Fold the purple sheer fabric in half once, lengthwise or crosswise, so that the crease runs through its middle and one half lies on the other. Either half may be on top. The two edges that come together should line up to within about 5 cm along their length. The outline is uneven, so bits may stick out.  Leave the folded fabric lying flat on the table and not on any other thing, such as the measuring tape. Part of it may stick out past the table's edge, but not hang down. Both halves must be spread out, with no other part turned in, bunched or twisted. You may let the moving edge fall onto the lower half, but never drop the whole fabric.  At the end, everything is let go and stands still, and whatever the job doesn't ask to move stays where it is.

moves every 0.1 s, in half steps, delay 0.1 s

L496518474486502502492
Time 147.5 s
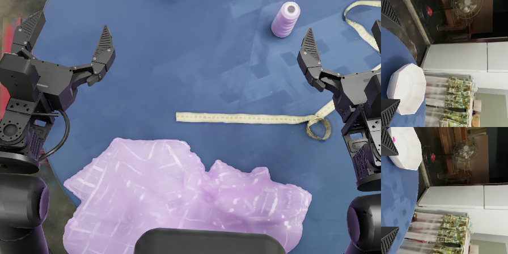C579 R563693332488526596599500513108e571723207 L453697337522528593597501477108e430726212

L492536449475504506492
L489520455481502507494
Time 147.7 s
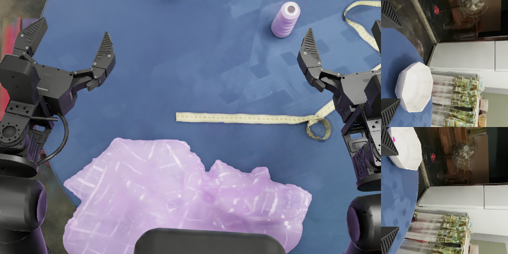C579 R563693332488526596599500513108e571723207 L453702331523538590597500475104e430726213

L489522455479502505490
L490532447479504505492
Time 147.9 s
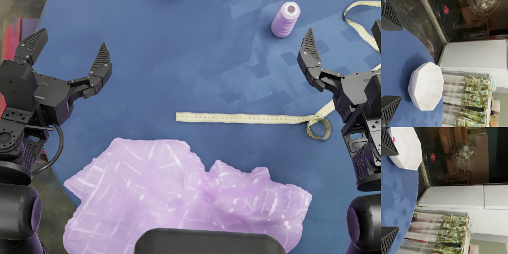C579 R563693332488526596599500513108e571723207 L453705327525544586596500473100e427726213

L481520469481498507494e387464526
L477516479481496507500e382456535
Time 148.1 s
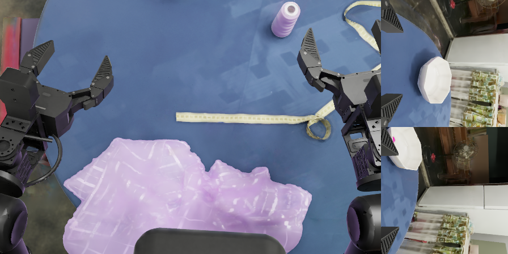C579 R563693332488526596599500513108e571723207 L453708323524548584596501472094e421724213

L476520461473498506492e376446538
L468530438465498508493e352422513
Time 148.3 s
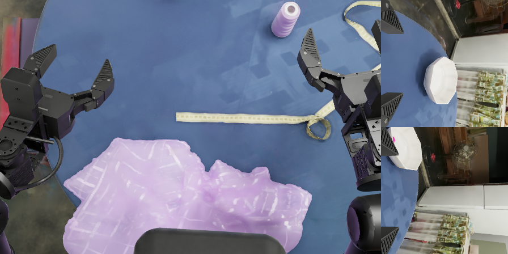C579 R563693332488526596599500513108e571723207 L454710321524553582596501471093e413721215

L465532433463498508494e352412497
L462546423459498509489e355398480
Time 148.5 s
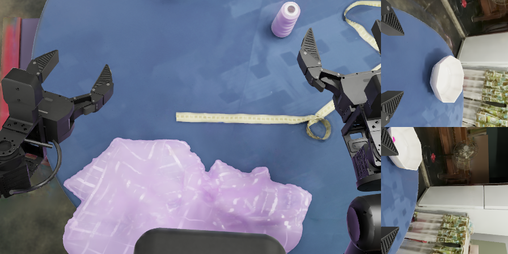C579 R563693332488526596599500513108e571723207 L453711317524559577596500470088e402715215

L465556420457500509491e378398473
L474552437467502509493
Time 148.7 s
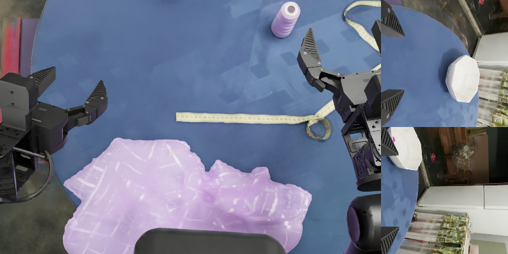C579 R563693332488526596599500513108e571723207 L449716308522571567596498471082e391706213

L485544444475502506488
L487544441477502506490
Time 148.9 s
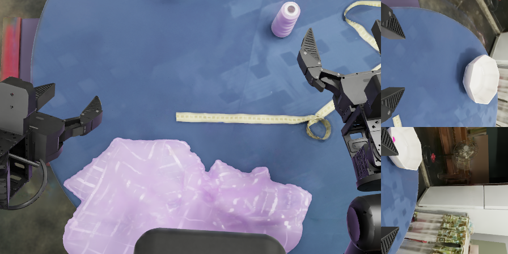C579 R563693332488526596599500513108e571723207 L448720302521577560595498470077e385700211

L486544439475502506492e466450477
L490528461483500505500e472458486
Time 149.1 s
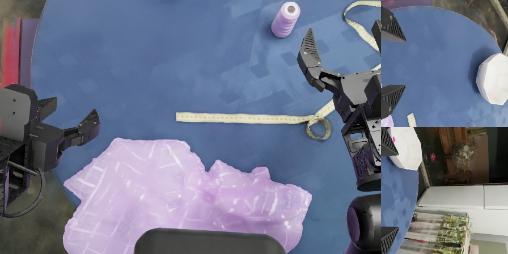C579 R563693332488526596599500513108e571723207 L447725296520583553595497469071e382696209

L491530459485502504490
L491538445479504505491
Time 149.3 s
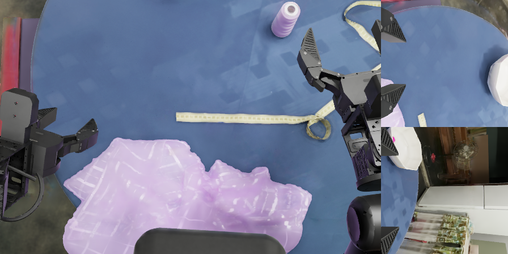C579 R563693332488526596599500513108e571723207 L446727293519585548595496469068e380693207

L488542437475504506493e477462485
L490528459485500504500
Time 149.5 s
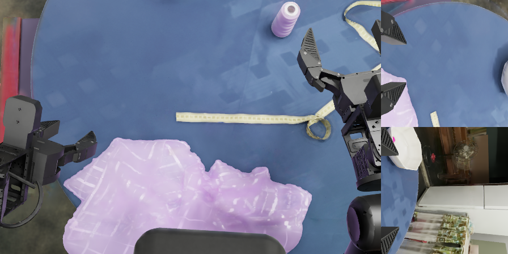C579 R563693332488526596599500513108e571723207 L445731286518590540595496468062e379690206

L491530457485500504489
L491536445479502505490
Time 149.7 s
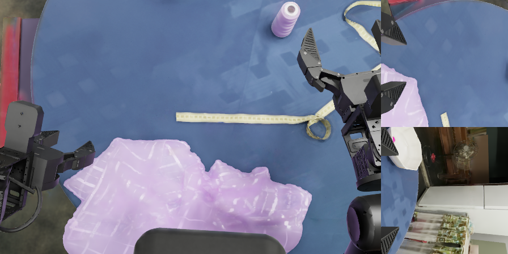C579 R563693332488526596599500513108e571723207 L444734282517592536595495468060e377688205

L490542437475504506492e481462495
L491530457482502503500e485468496
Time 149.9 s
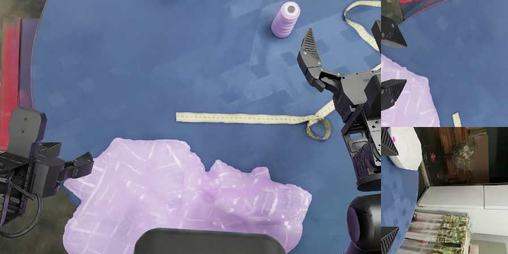C579 R563693332488526596599500513108e571723207 L443738276515595528594495467053e376685204

L491530455482502503490
L489536445479502505490
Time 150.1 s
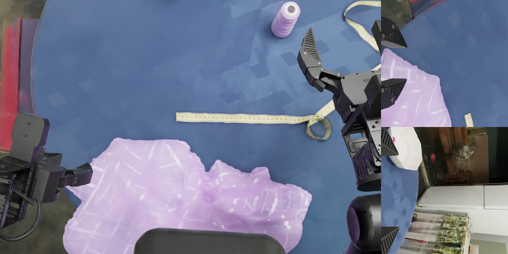C579 R563693332488526596599500513108e571723207 L442741272514596522594494467050e375682204

L488540439477502506492
L493530457482502503500
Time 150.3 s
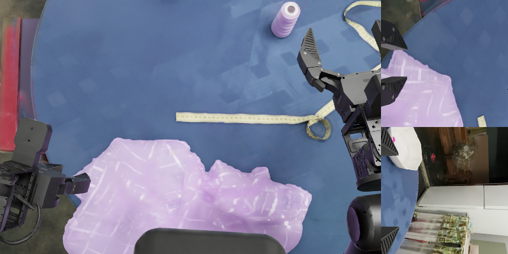C579 R563693332488526596599500513108e571723207 L441745266513598514594493467044e374680204

L494524462484502502490e489476506
L494522464486502504490e489474508
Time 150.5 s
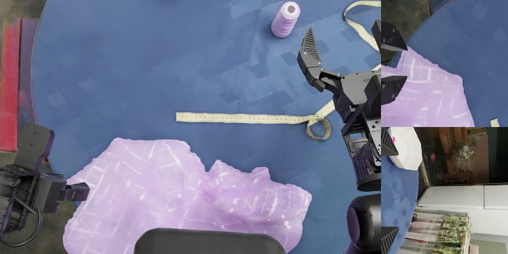C579 R563693332488526596599500513108e571723207 L441747263512599509594491466041e373678205

L493522467488502504493
L496518472490500502500
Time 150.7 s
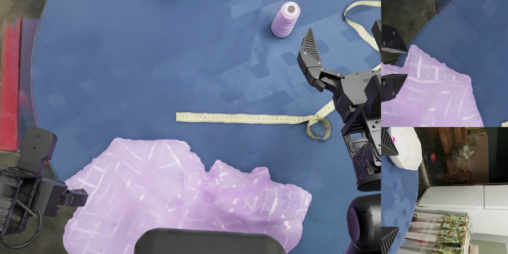C579 R563693332488526596599500513108e571723207 L440749259511599505594492466035e373677205

L495514479490500502500
L495512483492502501500
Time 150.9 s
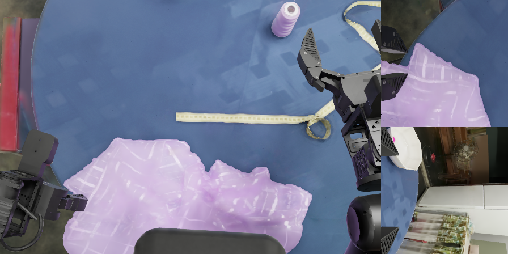C579 R563693332488526596599500513108e571723207 L440750257510599502594491466035e372676205

L498510484
L498510484494500501500
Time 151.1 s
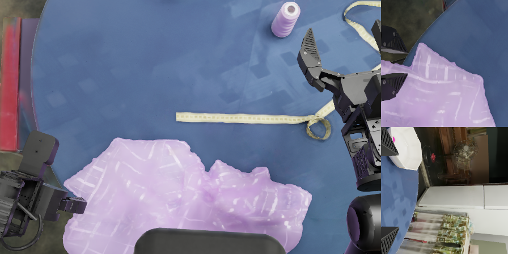C579 R563693332488526596599500513108e571723207 L439751256510600500594491466035e372676205

L499510484494500501500e493486509
L498510486494500503500e493484509
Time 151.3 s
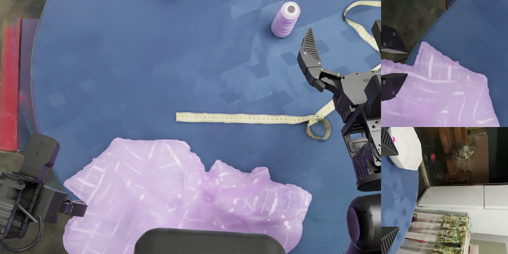C579 R563693332488526596599500513108e571723207 L439752255510600498594490466035e372675206

L498506490
L499502494
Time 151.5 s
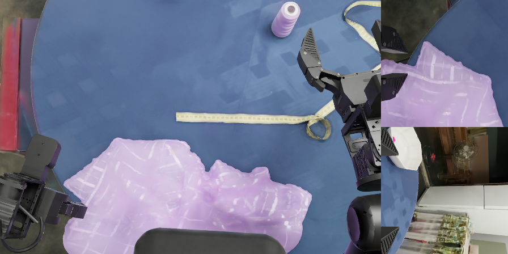C579 R563693332488526596599500513108e571723207 L439753254509600497594491466035e371674207

hold
hold
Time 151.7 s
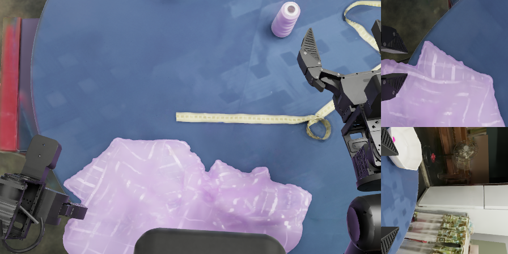C579 R563693332488526596599500513108e571723207 L439753253509600497594491466035e371674206

hold
L499506496
L501510492
L502510489
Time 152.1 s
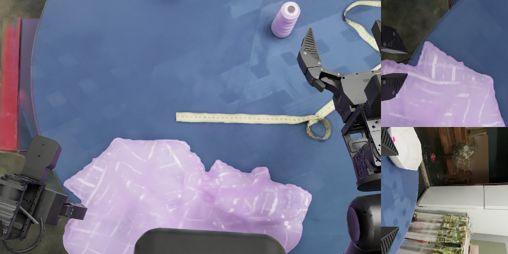C579 R563693332488526596599500513108e571723207 L439754253508600497594491466035e372675206

L502510489
L502510489
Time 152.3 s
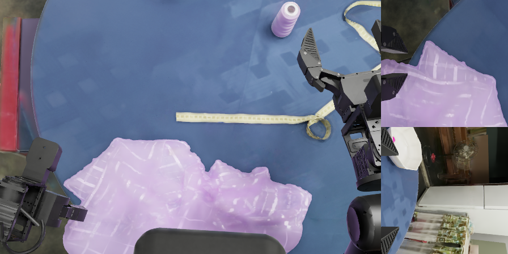C579 R563693332488526596599500513108e571723207 L439755252508600497594491466035e372675205

L503508491
L503510491
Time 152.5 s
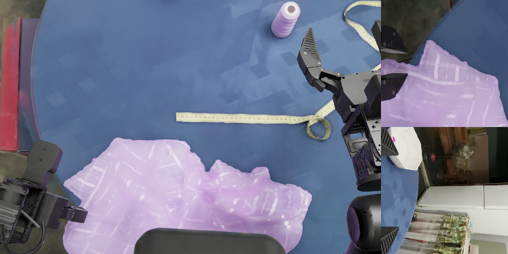C579 R563693332488526596599500513108e571723207 L439756251508600497594491466035e372676204

L501512492
L501510494
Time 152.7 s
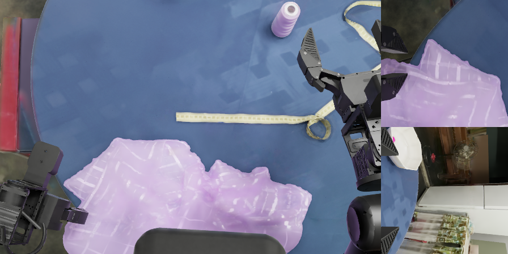C579 R563693332488526596599500513108e571723207 L439757251508600497594491466035e373676203

L501510496
L502512498
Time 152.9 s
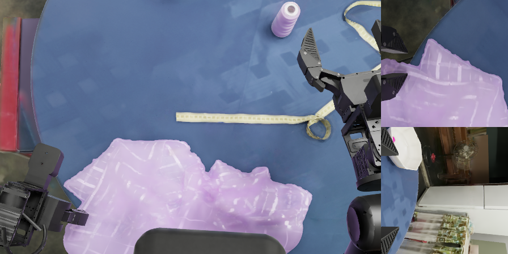C579 R563693332488526596599500513108e571723207 L439758250508600497594491466034e373677203

L502514498
L502514500
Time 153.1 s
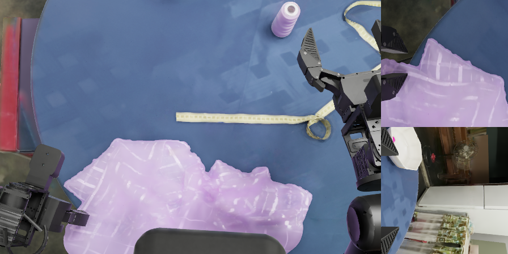C579 R563693332488526596599500513108e571723207 L439759250508600497594491466034e373677203

L502514500
L500516500
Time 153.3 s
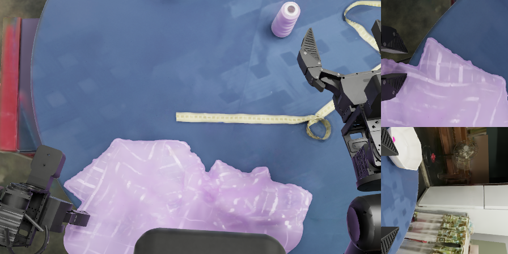C579 R563693332488526596599500513108e571723207 L439760250508600496594491466034e373678203

L500500500
L500500500
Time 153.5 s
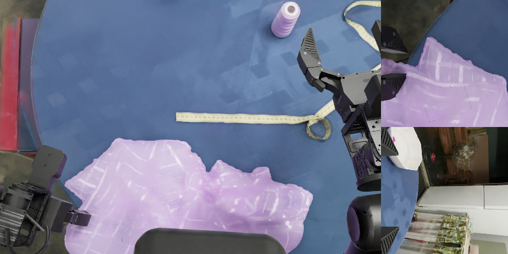C579 R563693332488526596599500513108e571723207 L439761250509600497593490466034e373678203

hold
hold
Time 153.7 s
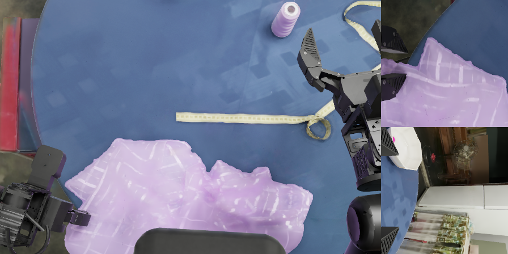C579 R563693332488526596599500513108e571723207 L439761250509600496594490466034e373678203

L500500500500502500465
L500498500500502500465
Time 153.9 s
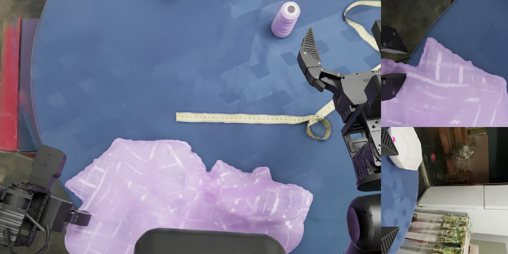C579 R563693332488526596599500513108e571723207 L440760250510599496593489466026e373678203

L494502503502500502474
L496502501500500502489
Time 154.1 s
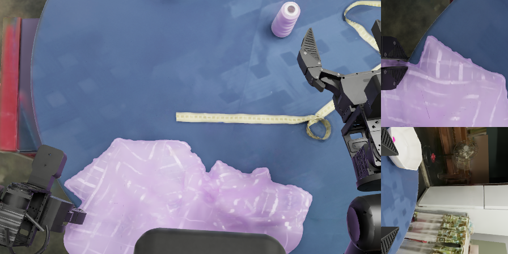C579 R563693332488526596599500513108e571723207 L439760250509600497593490465009e373678203

L498500498500500500491
L498500498500500500491
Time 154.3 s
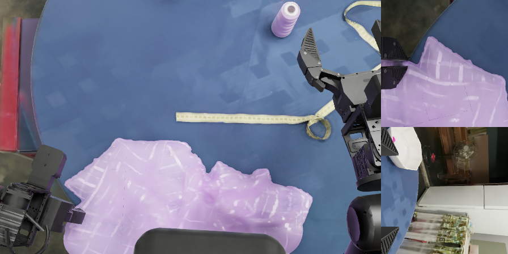C579 R563693332488526596599500513108e571723207 L439760250509600497593491465009e373678203

L498500500500500500491
hold
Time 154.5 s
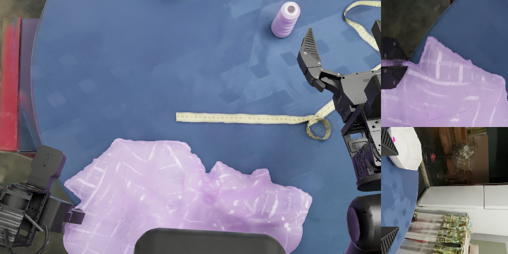C579 R563693332488526596599500513108e571723207 L439760250509600497593490465009e373678202

L500476502489498494491
L503450506479496485491
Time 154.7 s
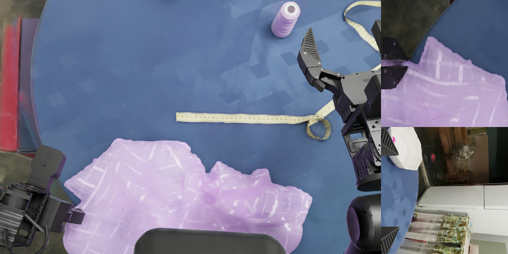C579 R563693332488526596599500513108e571723207 L440758249512599493593486466009e372676205

L501448516479494481491
L504452515478492477491
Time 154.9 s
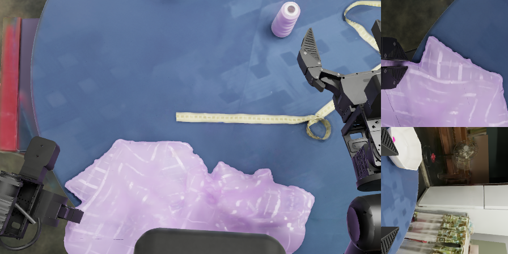C579 R563693332488526596599500513108e571723207 L441752250520597484592476470009e371673208

L508454515480490475491
L510456515480490475491
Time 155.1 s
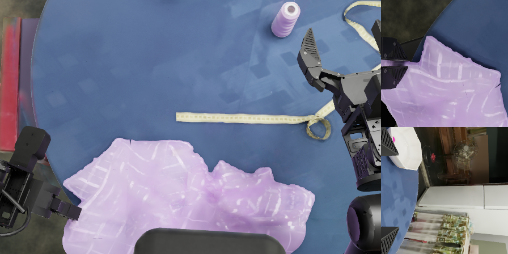C579 R563693332488526596599500513108e571723207 L442747251530593477590465475009e370671211

L516456512480488475491
L518454511482486475491
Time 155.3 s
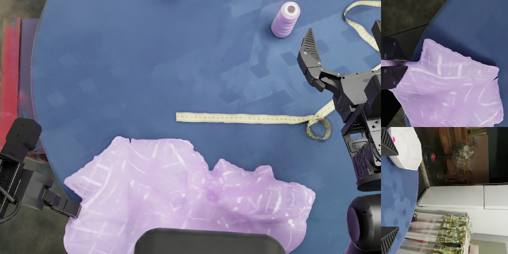C579 R563693332488526596599500513108e571723207 L444742251540587471587455482009e370670213

L522450509483486472491
L524446508485486470491
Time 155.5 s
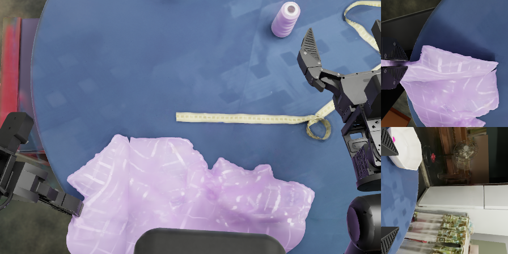C579 R563693332488526596599500513108e571723207 L447736252550581468583444489009e370669214

L530440507485484470491
L533436507485484472491e496484490
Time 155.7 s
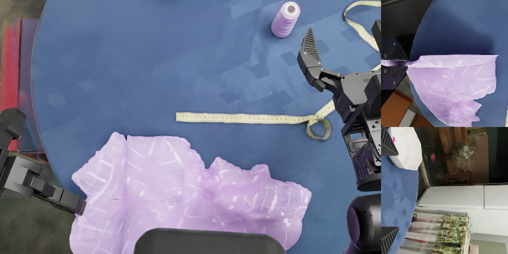C579 R563693332488526596599500513108e571723207 L450730253561572467576435497009e370669213

L543434503487484472491e496482488
L551432502490484473491
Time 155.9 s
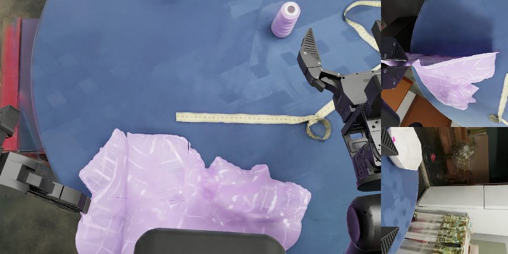C579 R563693332488526596599500513108e571723207 L455723254570564468568427505009e369668212

L567430500490484473491
L579426500492484475491
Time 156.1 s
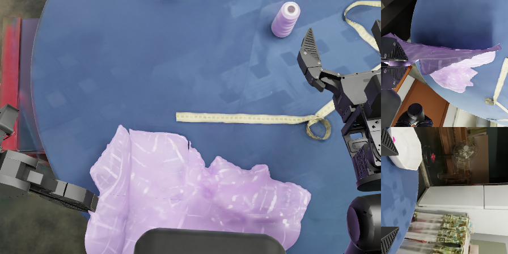C579 R563693332488526596599500513108e571723207 L461716254578555470561421512009e369668210

L576440496495486481491e499488484
L568456493496490486491e497484492
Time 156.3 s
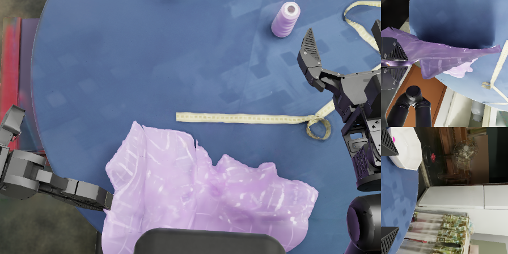C579 R563693332488526596599500513108e571723207 L470709254584548474553417517009e370667208

L562466492496492490491
L540478494499496492491
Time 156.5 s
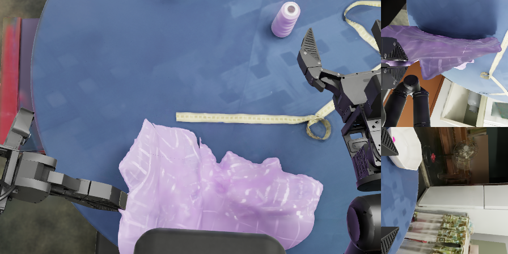C579 R563693332488526596599500513108e571723207 L476705254586545476550416520009e369666207

L543484493499496494491
L560484497499492496491
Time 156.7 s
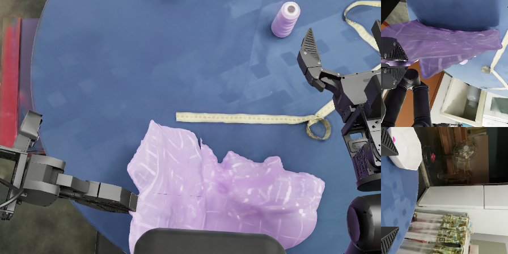C579 R563693332488526596599500513108e571723207 L479704254587544478548415521009e369667207

L571478491499494494491e496486523
L545484491e496484523
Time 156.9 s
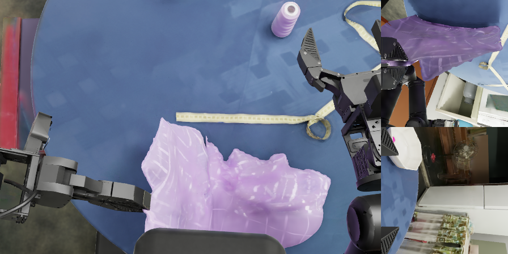C579 R563693332488526596599500513108e571723207 L487702254589542481545414523009e369666209

L545492491498498498491
L562492496498494500491
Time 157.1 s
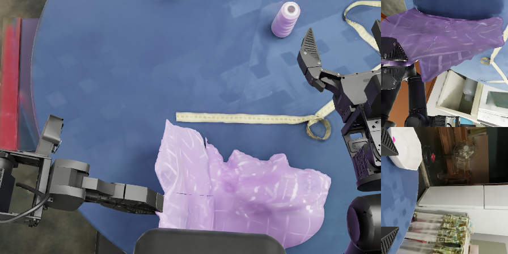C579 R563693332488526596599500513108e571723207 L491701254589541482545414524009e369664212

L573488488500496498491
L545492489
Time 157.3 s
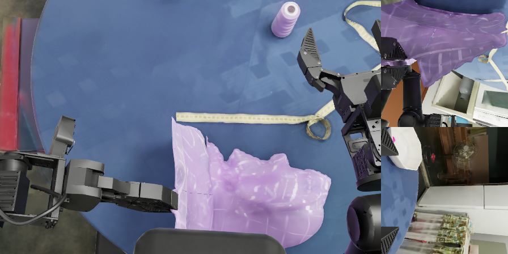C579 R563693332488526596599500513108e571723207 L498700254590541484544414525009e368663216

L543502489501500504491
L560510497500498510491
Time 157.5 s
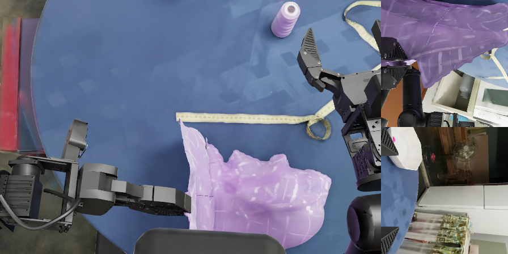C579 R563693332488526596599500513108e571723207 L502701254590542485544414526009e369661223

L573508486500502512491
L545504487501502508491
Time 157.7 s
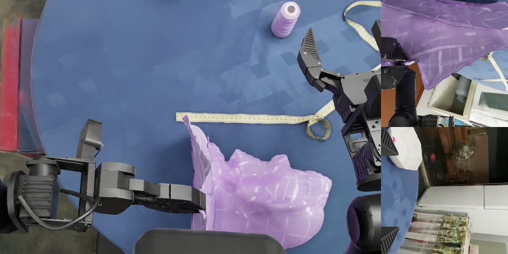C579 R563693332488526596599500513108e571723207 L510702253588546486548416527009e370657234

L543510487501502508491
L560518495500498512491
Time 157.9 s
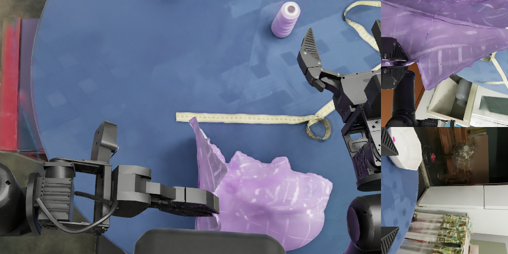C579 R563693332488526596599500513108e571723207 L513703253587548486550418527009e375652246

L569522487502502516491
L543510487504504510491
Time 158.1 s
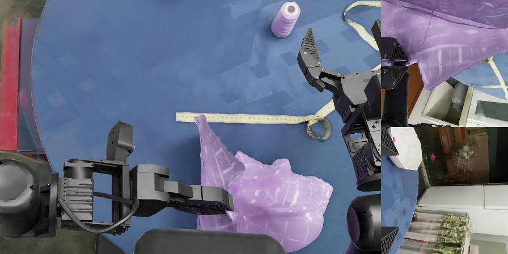C579 R563693332488526596599500513108e571723207 L520706253583554487555421527009e381649258

L541514490502502510491e548558557
L552530494499500518491e574592573
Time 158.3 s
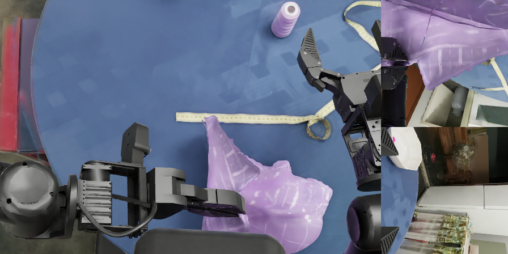C579 R563693332488526596599500513108e571723207 L523708253580558488559423525009e388653267

L567528487497502519491
L543514493500502510491
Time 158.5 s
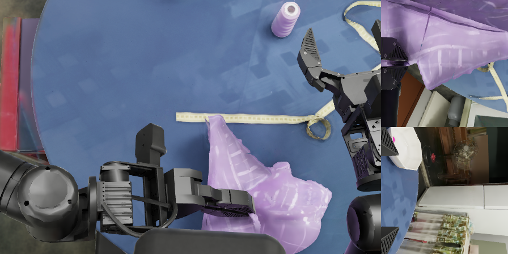C579 R563693332488526596599500513108e571723207 L530712252576564487565429525009e396660274

L540520496500500512491
L546540499499498522491e609550550
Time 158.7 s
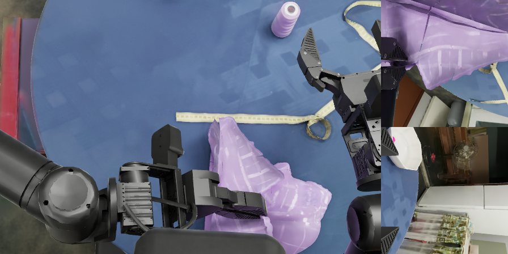C579 R563693332488526596599500513108e571723207 L533714252573567487568431525009e406665280

L552536494499500522491e612550541
L550538494499500522491
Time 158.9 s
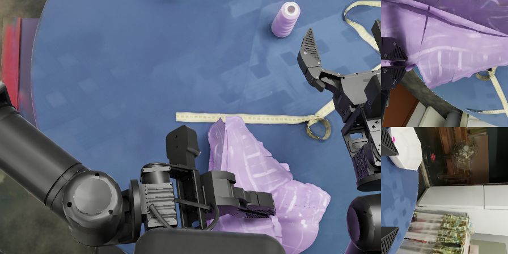C579 R563693332488526596599500513108e571723207 L538718251566574487574438525009e417669284

L550546496502500526491
L538538498501500522491
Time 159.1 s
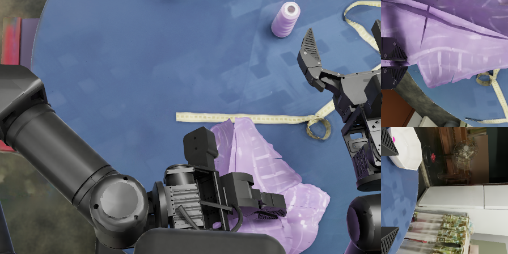C579 R563693332488526596599500513108e571723207 L543723250559580487580445525009e429670287

L533540501502500524491e585530501
L531544503502498528491e588536494
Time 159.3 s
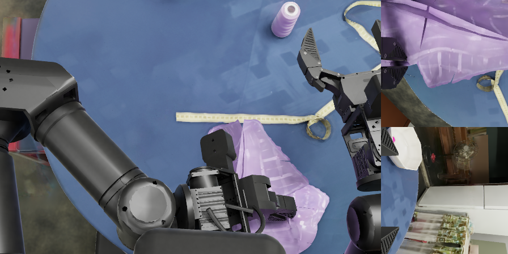C579 R563693332488526596599500513108e571723207 L546726251552585488584452524009e439672288

L532540495499498522491
L524532500502498516491
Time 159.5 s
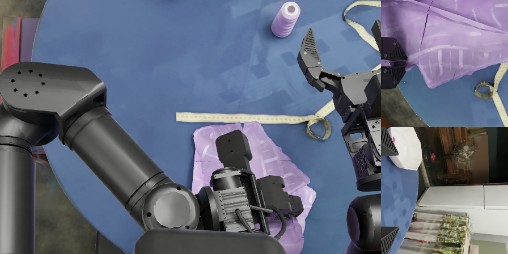C579 R563693332488526596599500513108e571723207 L550730250544589488588459525009e447674287

L516530501504498514491
L512524502504498512491e536528486
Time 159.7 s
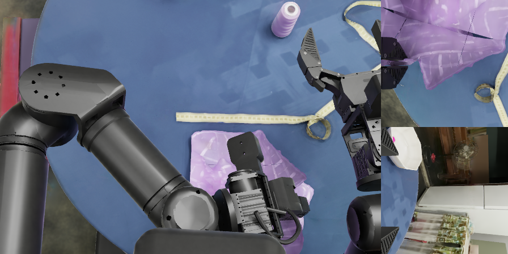C579 R563693332488526596599500513108e571723207 L552733250540591490590463525009e452675287

L511520502504498510491e526538484
L509520494499498508491
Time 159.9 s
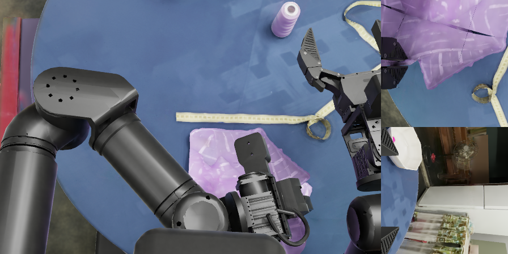C579 R563693332488526596599500513108e571723207 L553735251537593492591466525009e455677285

L507514495501498506491
L508514499501498506491
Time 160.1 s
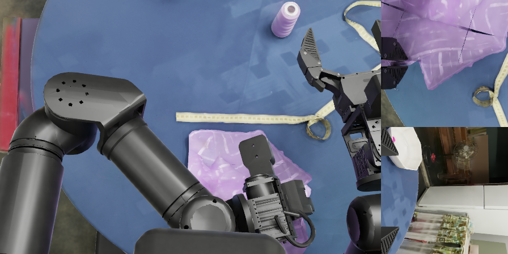C579 R563693332488526596599500513108e571723207 L554737250535593492591468526009e458680284

L508514499501500506491e505570467
L507516495499498506491
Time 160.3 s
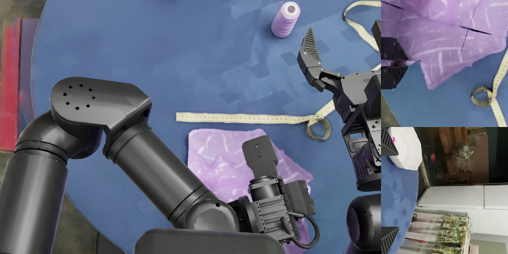C579 R563693332488526596599500513108e571723207 L554738251533594494592470525009e458686281

L505512493
L502508489
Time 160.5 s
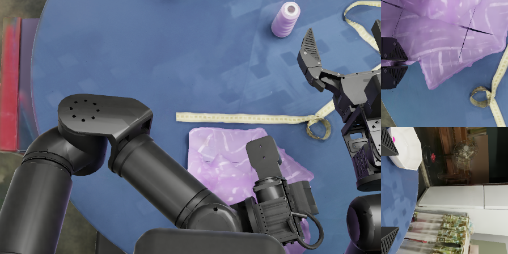C579 R563693332488526596599500513108e571723207 L554739250531595493592472526009e458692277

Le501492506
Le501486508
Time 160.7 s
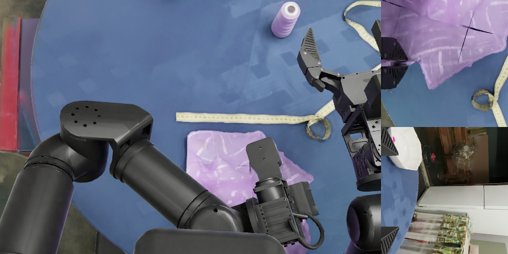C579 R563693332488526596599500513108e571723207 L555739250531595493592472526009e458694276

Le502486510
Le502486510
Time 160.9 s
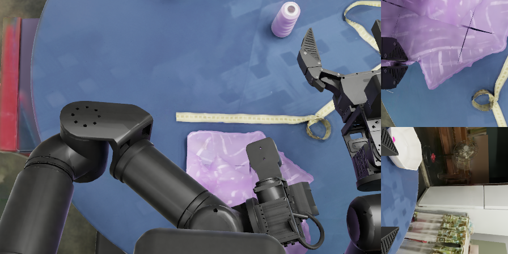C579 R563693332488526596599500513108e571723207 L555739250531595493592471526009e458694276

L500500500500500500531
L500500500500500500531
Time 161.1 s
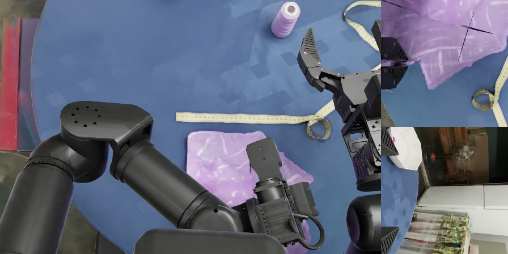C579 R563693332488526596599500513108e571723207 L555739250531595493592471526013e458694276

L500500500500500500526
L500500500500500500511
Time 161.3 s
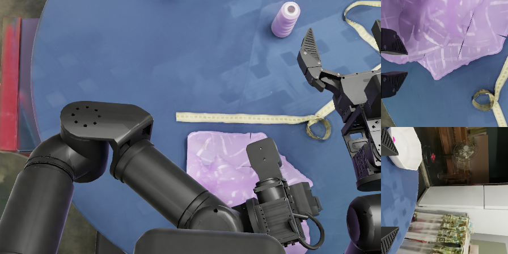C579 R563693332488526596599500513108e571723207 L555739250531595493592471526036e458694276

hold
hold
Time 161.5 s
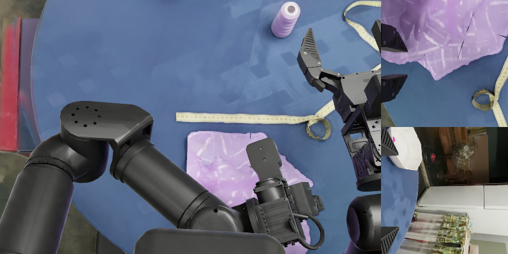C579 R563693332488526596599500513108e571723207 L555739250531595493592471526039e458694276

hold
hold
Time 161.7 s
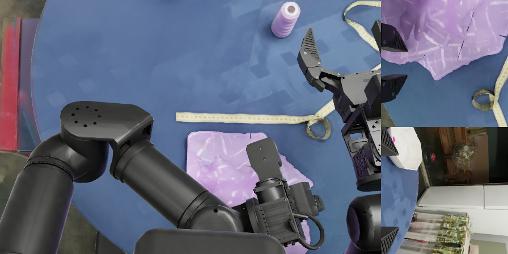C579 R563693332488526596599500513108e571723207 L555739250531595493592471526039e458694276

L469476511499500492509
L440454520500500486509
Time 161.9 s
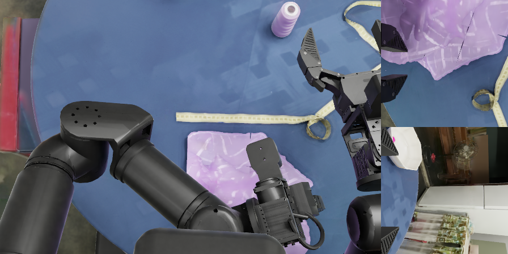C579 R563693332488526596599500513108e571723207 L553738251533594492592470526041e454694277

L423444524503506481509e383468529
L422440518506512477505e366454523
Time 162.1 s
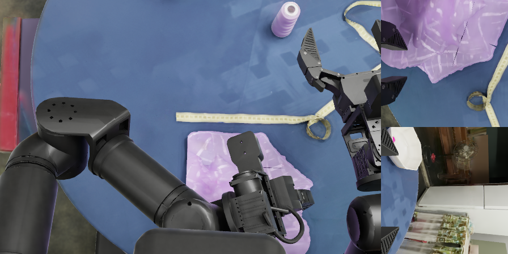C579 R563693332488526596599500513108e571723207 L545732253539592492590464525047e443692279

L416438521510514476500
L416440517508514476500
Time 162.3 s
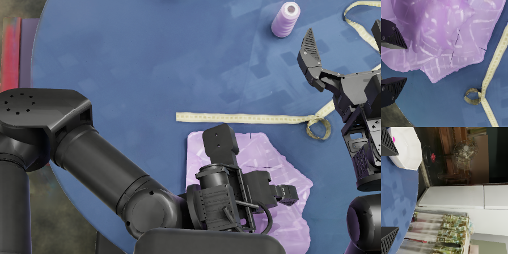C579 R563693332488526596599500513108e571723207 L536726255547588493587455518049e428688279

L416440517508514476500
L416440519508514476500e331444429
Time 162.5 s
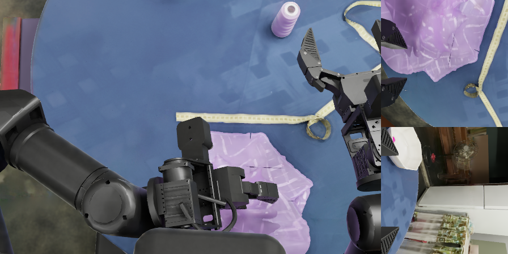C579 R563693332488526596599500513108e571723207 L528720257554584492584447512049e410684275

L416440519511512478500
L415440526513512478500
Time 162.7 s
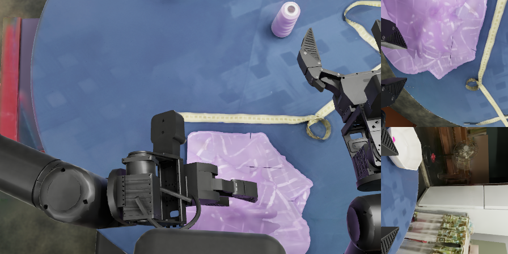C579 R563693332488526596599500513108e571723207 L519714258560579491580440506049e393677265

L415440524511512478500
L412442530511510478500
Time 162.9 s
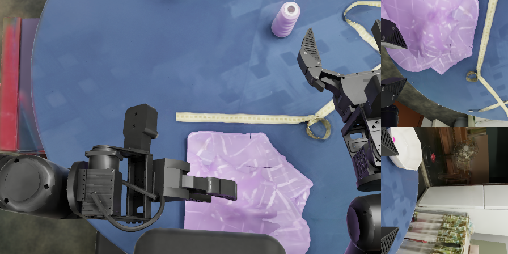C579 R563693332488526596599500513108e571723207 L511708259567574489574433500049e380668253

L412444530511510480500
L412448530509510480500
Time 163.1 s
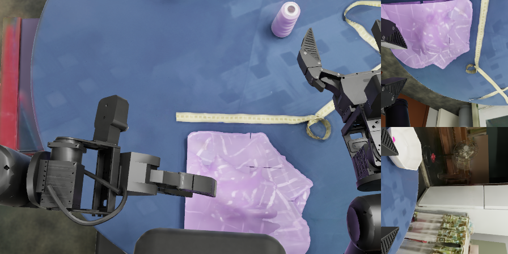C579 R563693332488526596599500513108e571723207 L502702260572568488568427494049e372660240

L447470523506506489500
L480494517
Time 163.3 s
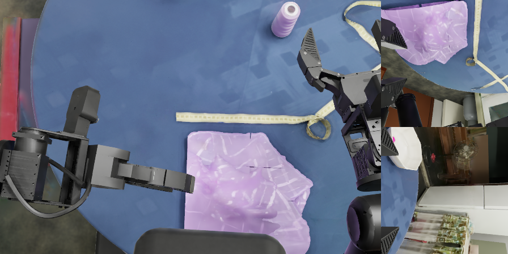C579 R563693332488526596599500513108e571723207 L496698263575565488564424490049e370656233

hold
hold
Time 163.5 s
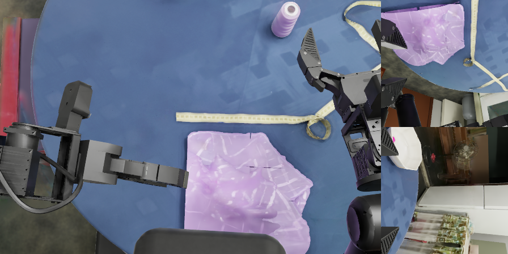C579 R563693332488526596599500513108e571723207 L496698263575565488564424490049e369655232

hold
hold
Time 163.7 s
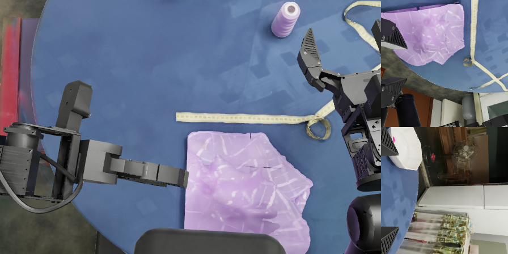C579 R563693332488526596599500513108e571723207 L496698263575565488564424490049e369655232

hold
hold
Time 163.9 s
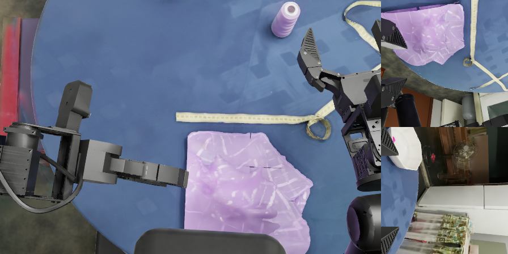C579 R563693332488526596599500513108e571723207 L496698263575565488564424490049e369655232

hold
hold
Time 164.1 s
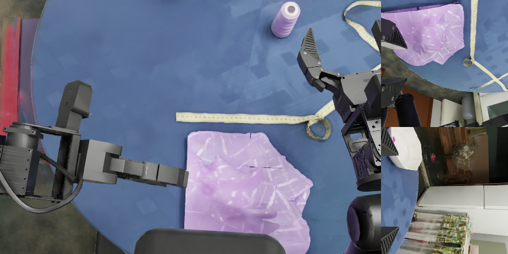C579 R563693332488526596599500513108e571723207 L496698263575565488564424490049e369655232

hold
hold
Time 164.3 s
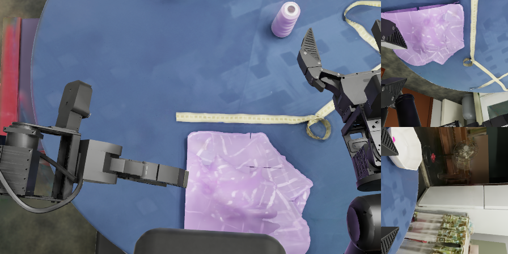C579 R563693332488526596599500513108e571723207 L496698263575565488564424490049e369655232

hold
hold
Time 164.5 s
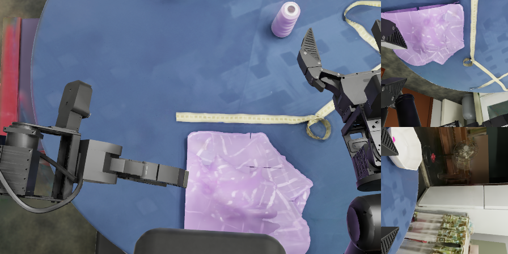C579 R563693332488526596599500513108e571723207 L496698263575565488564424490049e369655232

hold
hold
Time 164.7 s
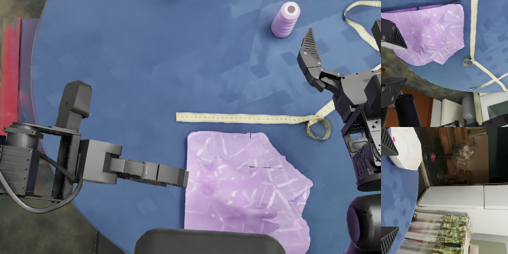C579 R563693332488526596599500513108e571723207 L496698263575565488564424490049e369655232

done
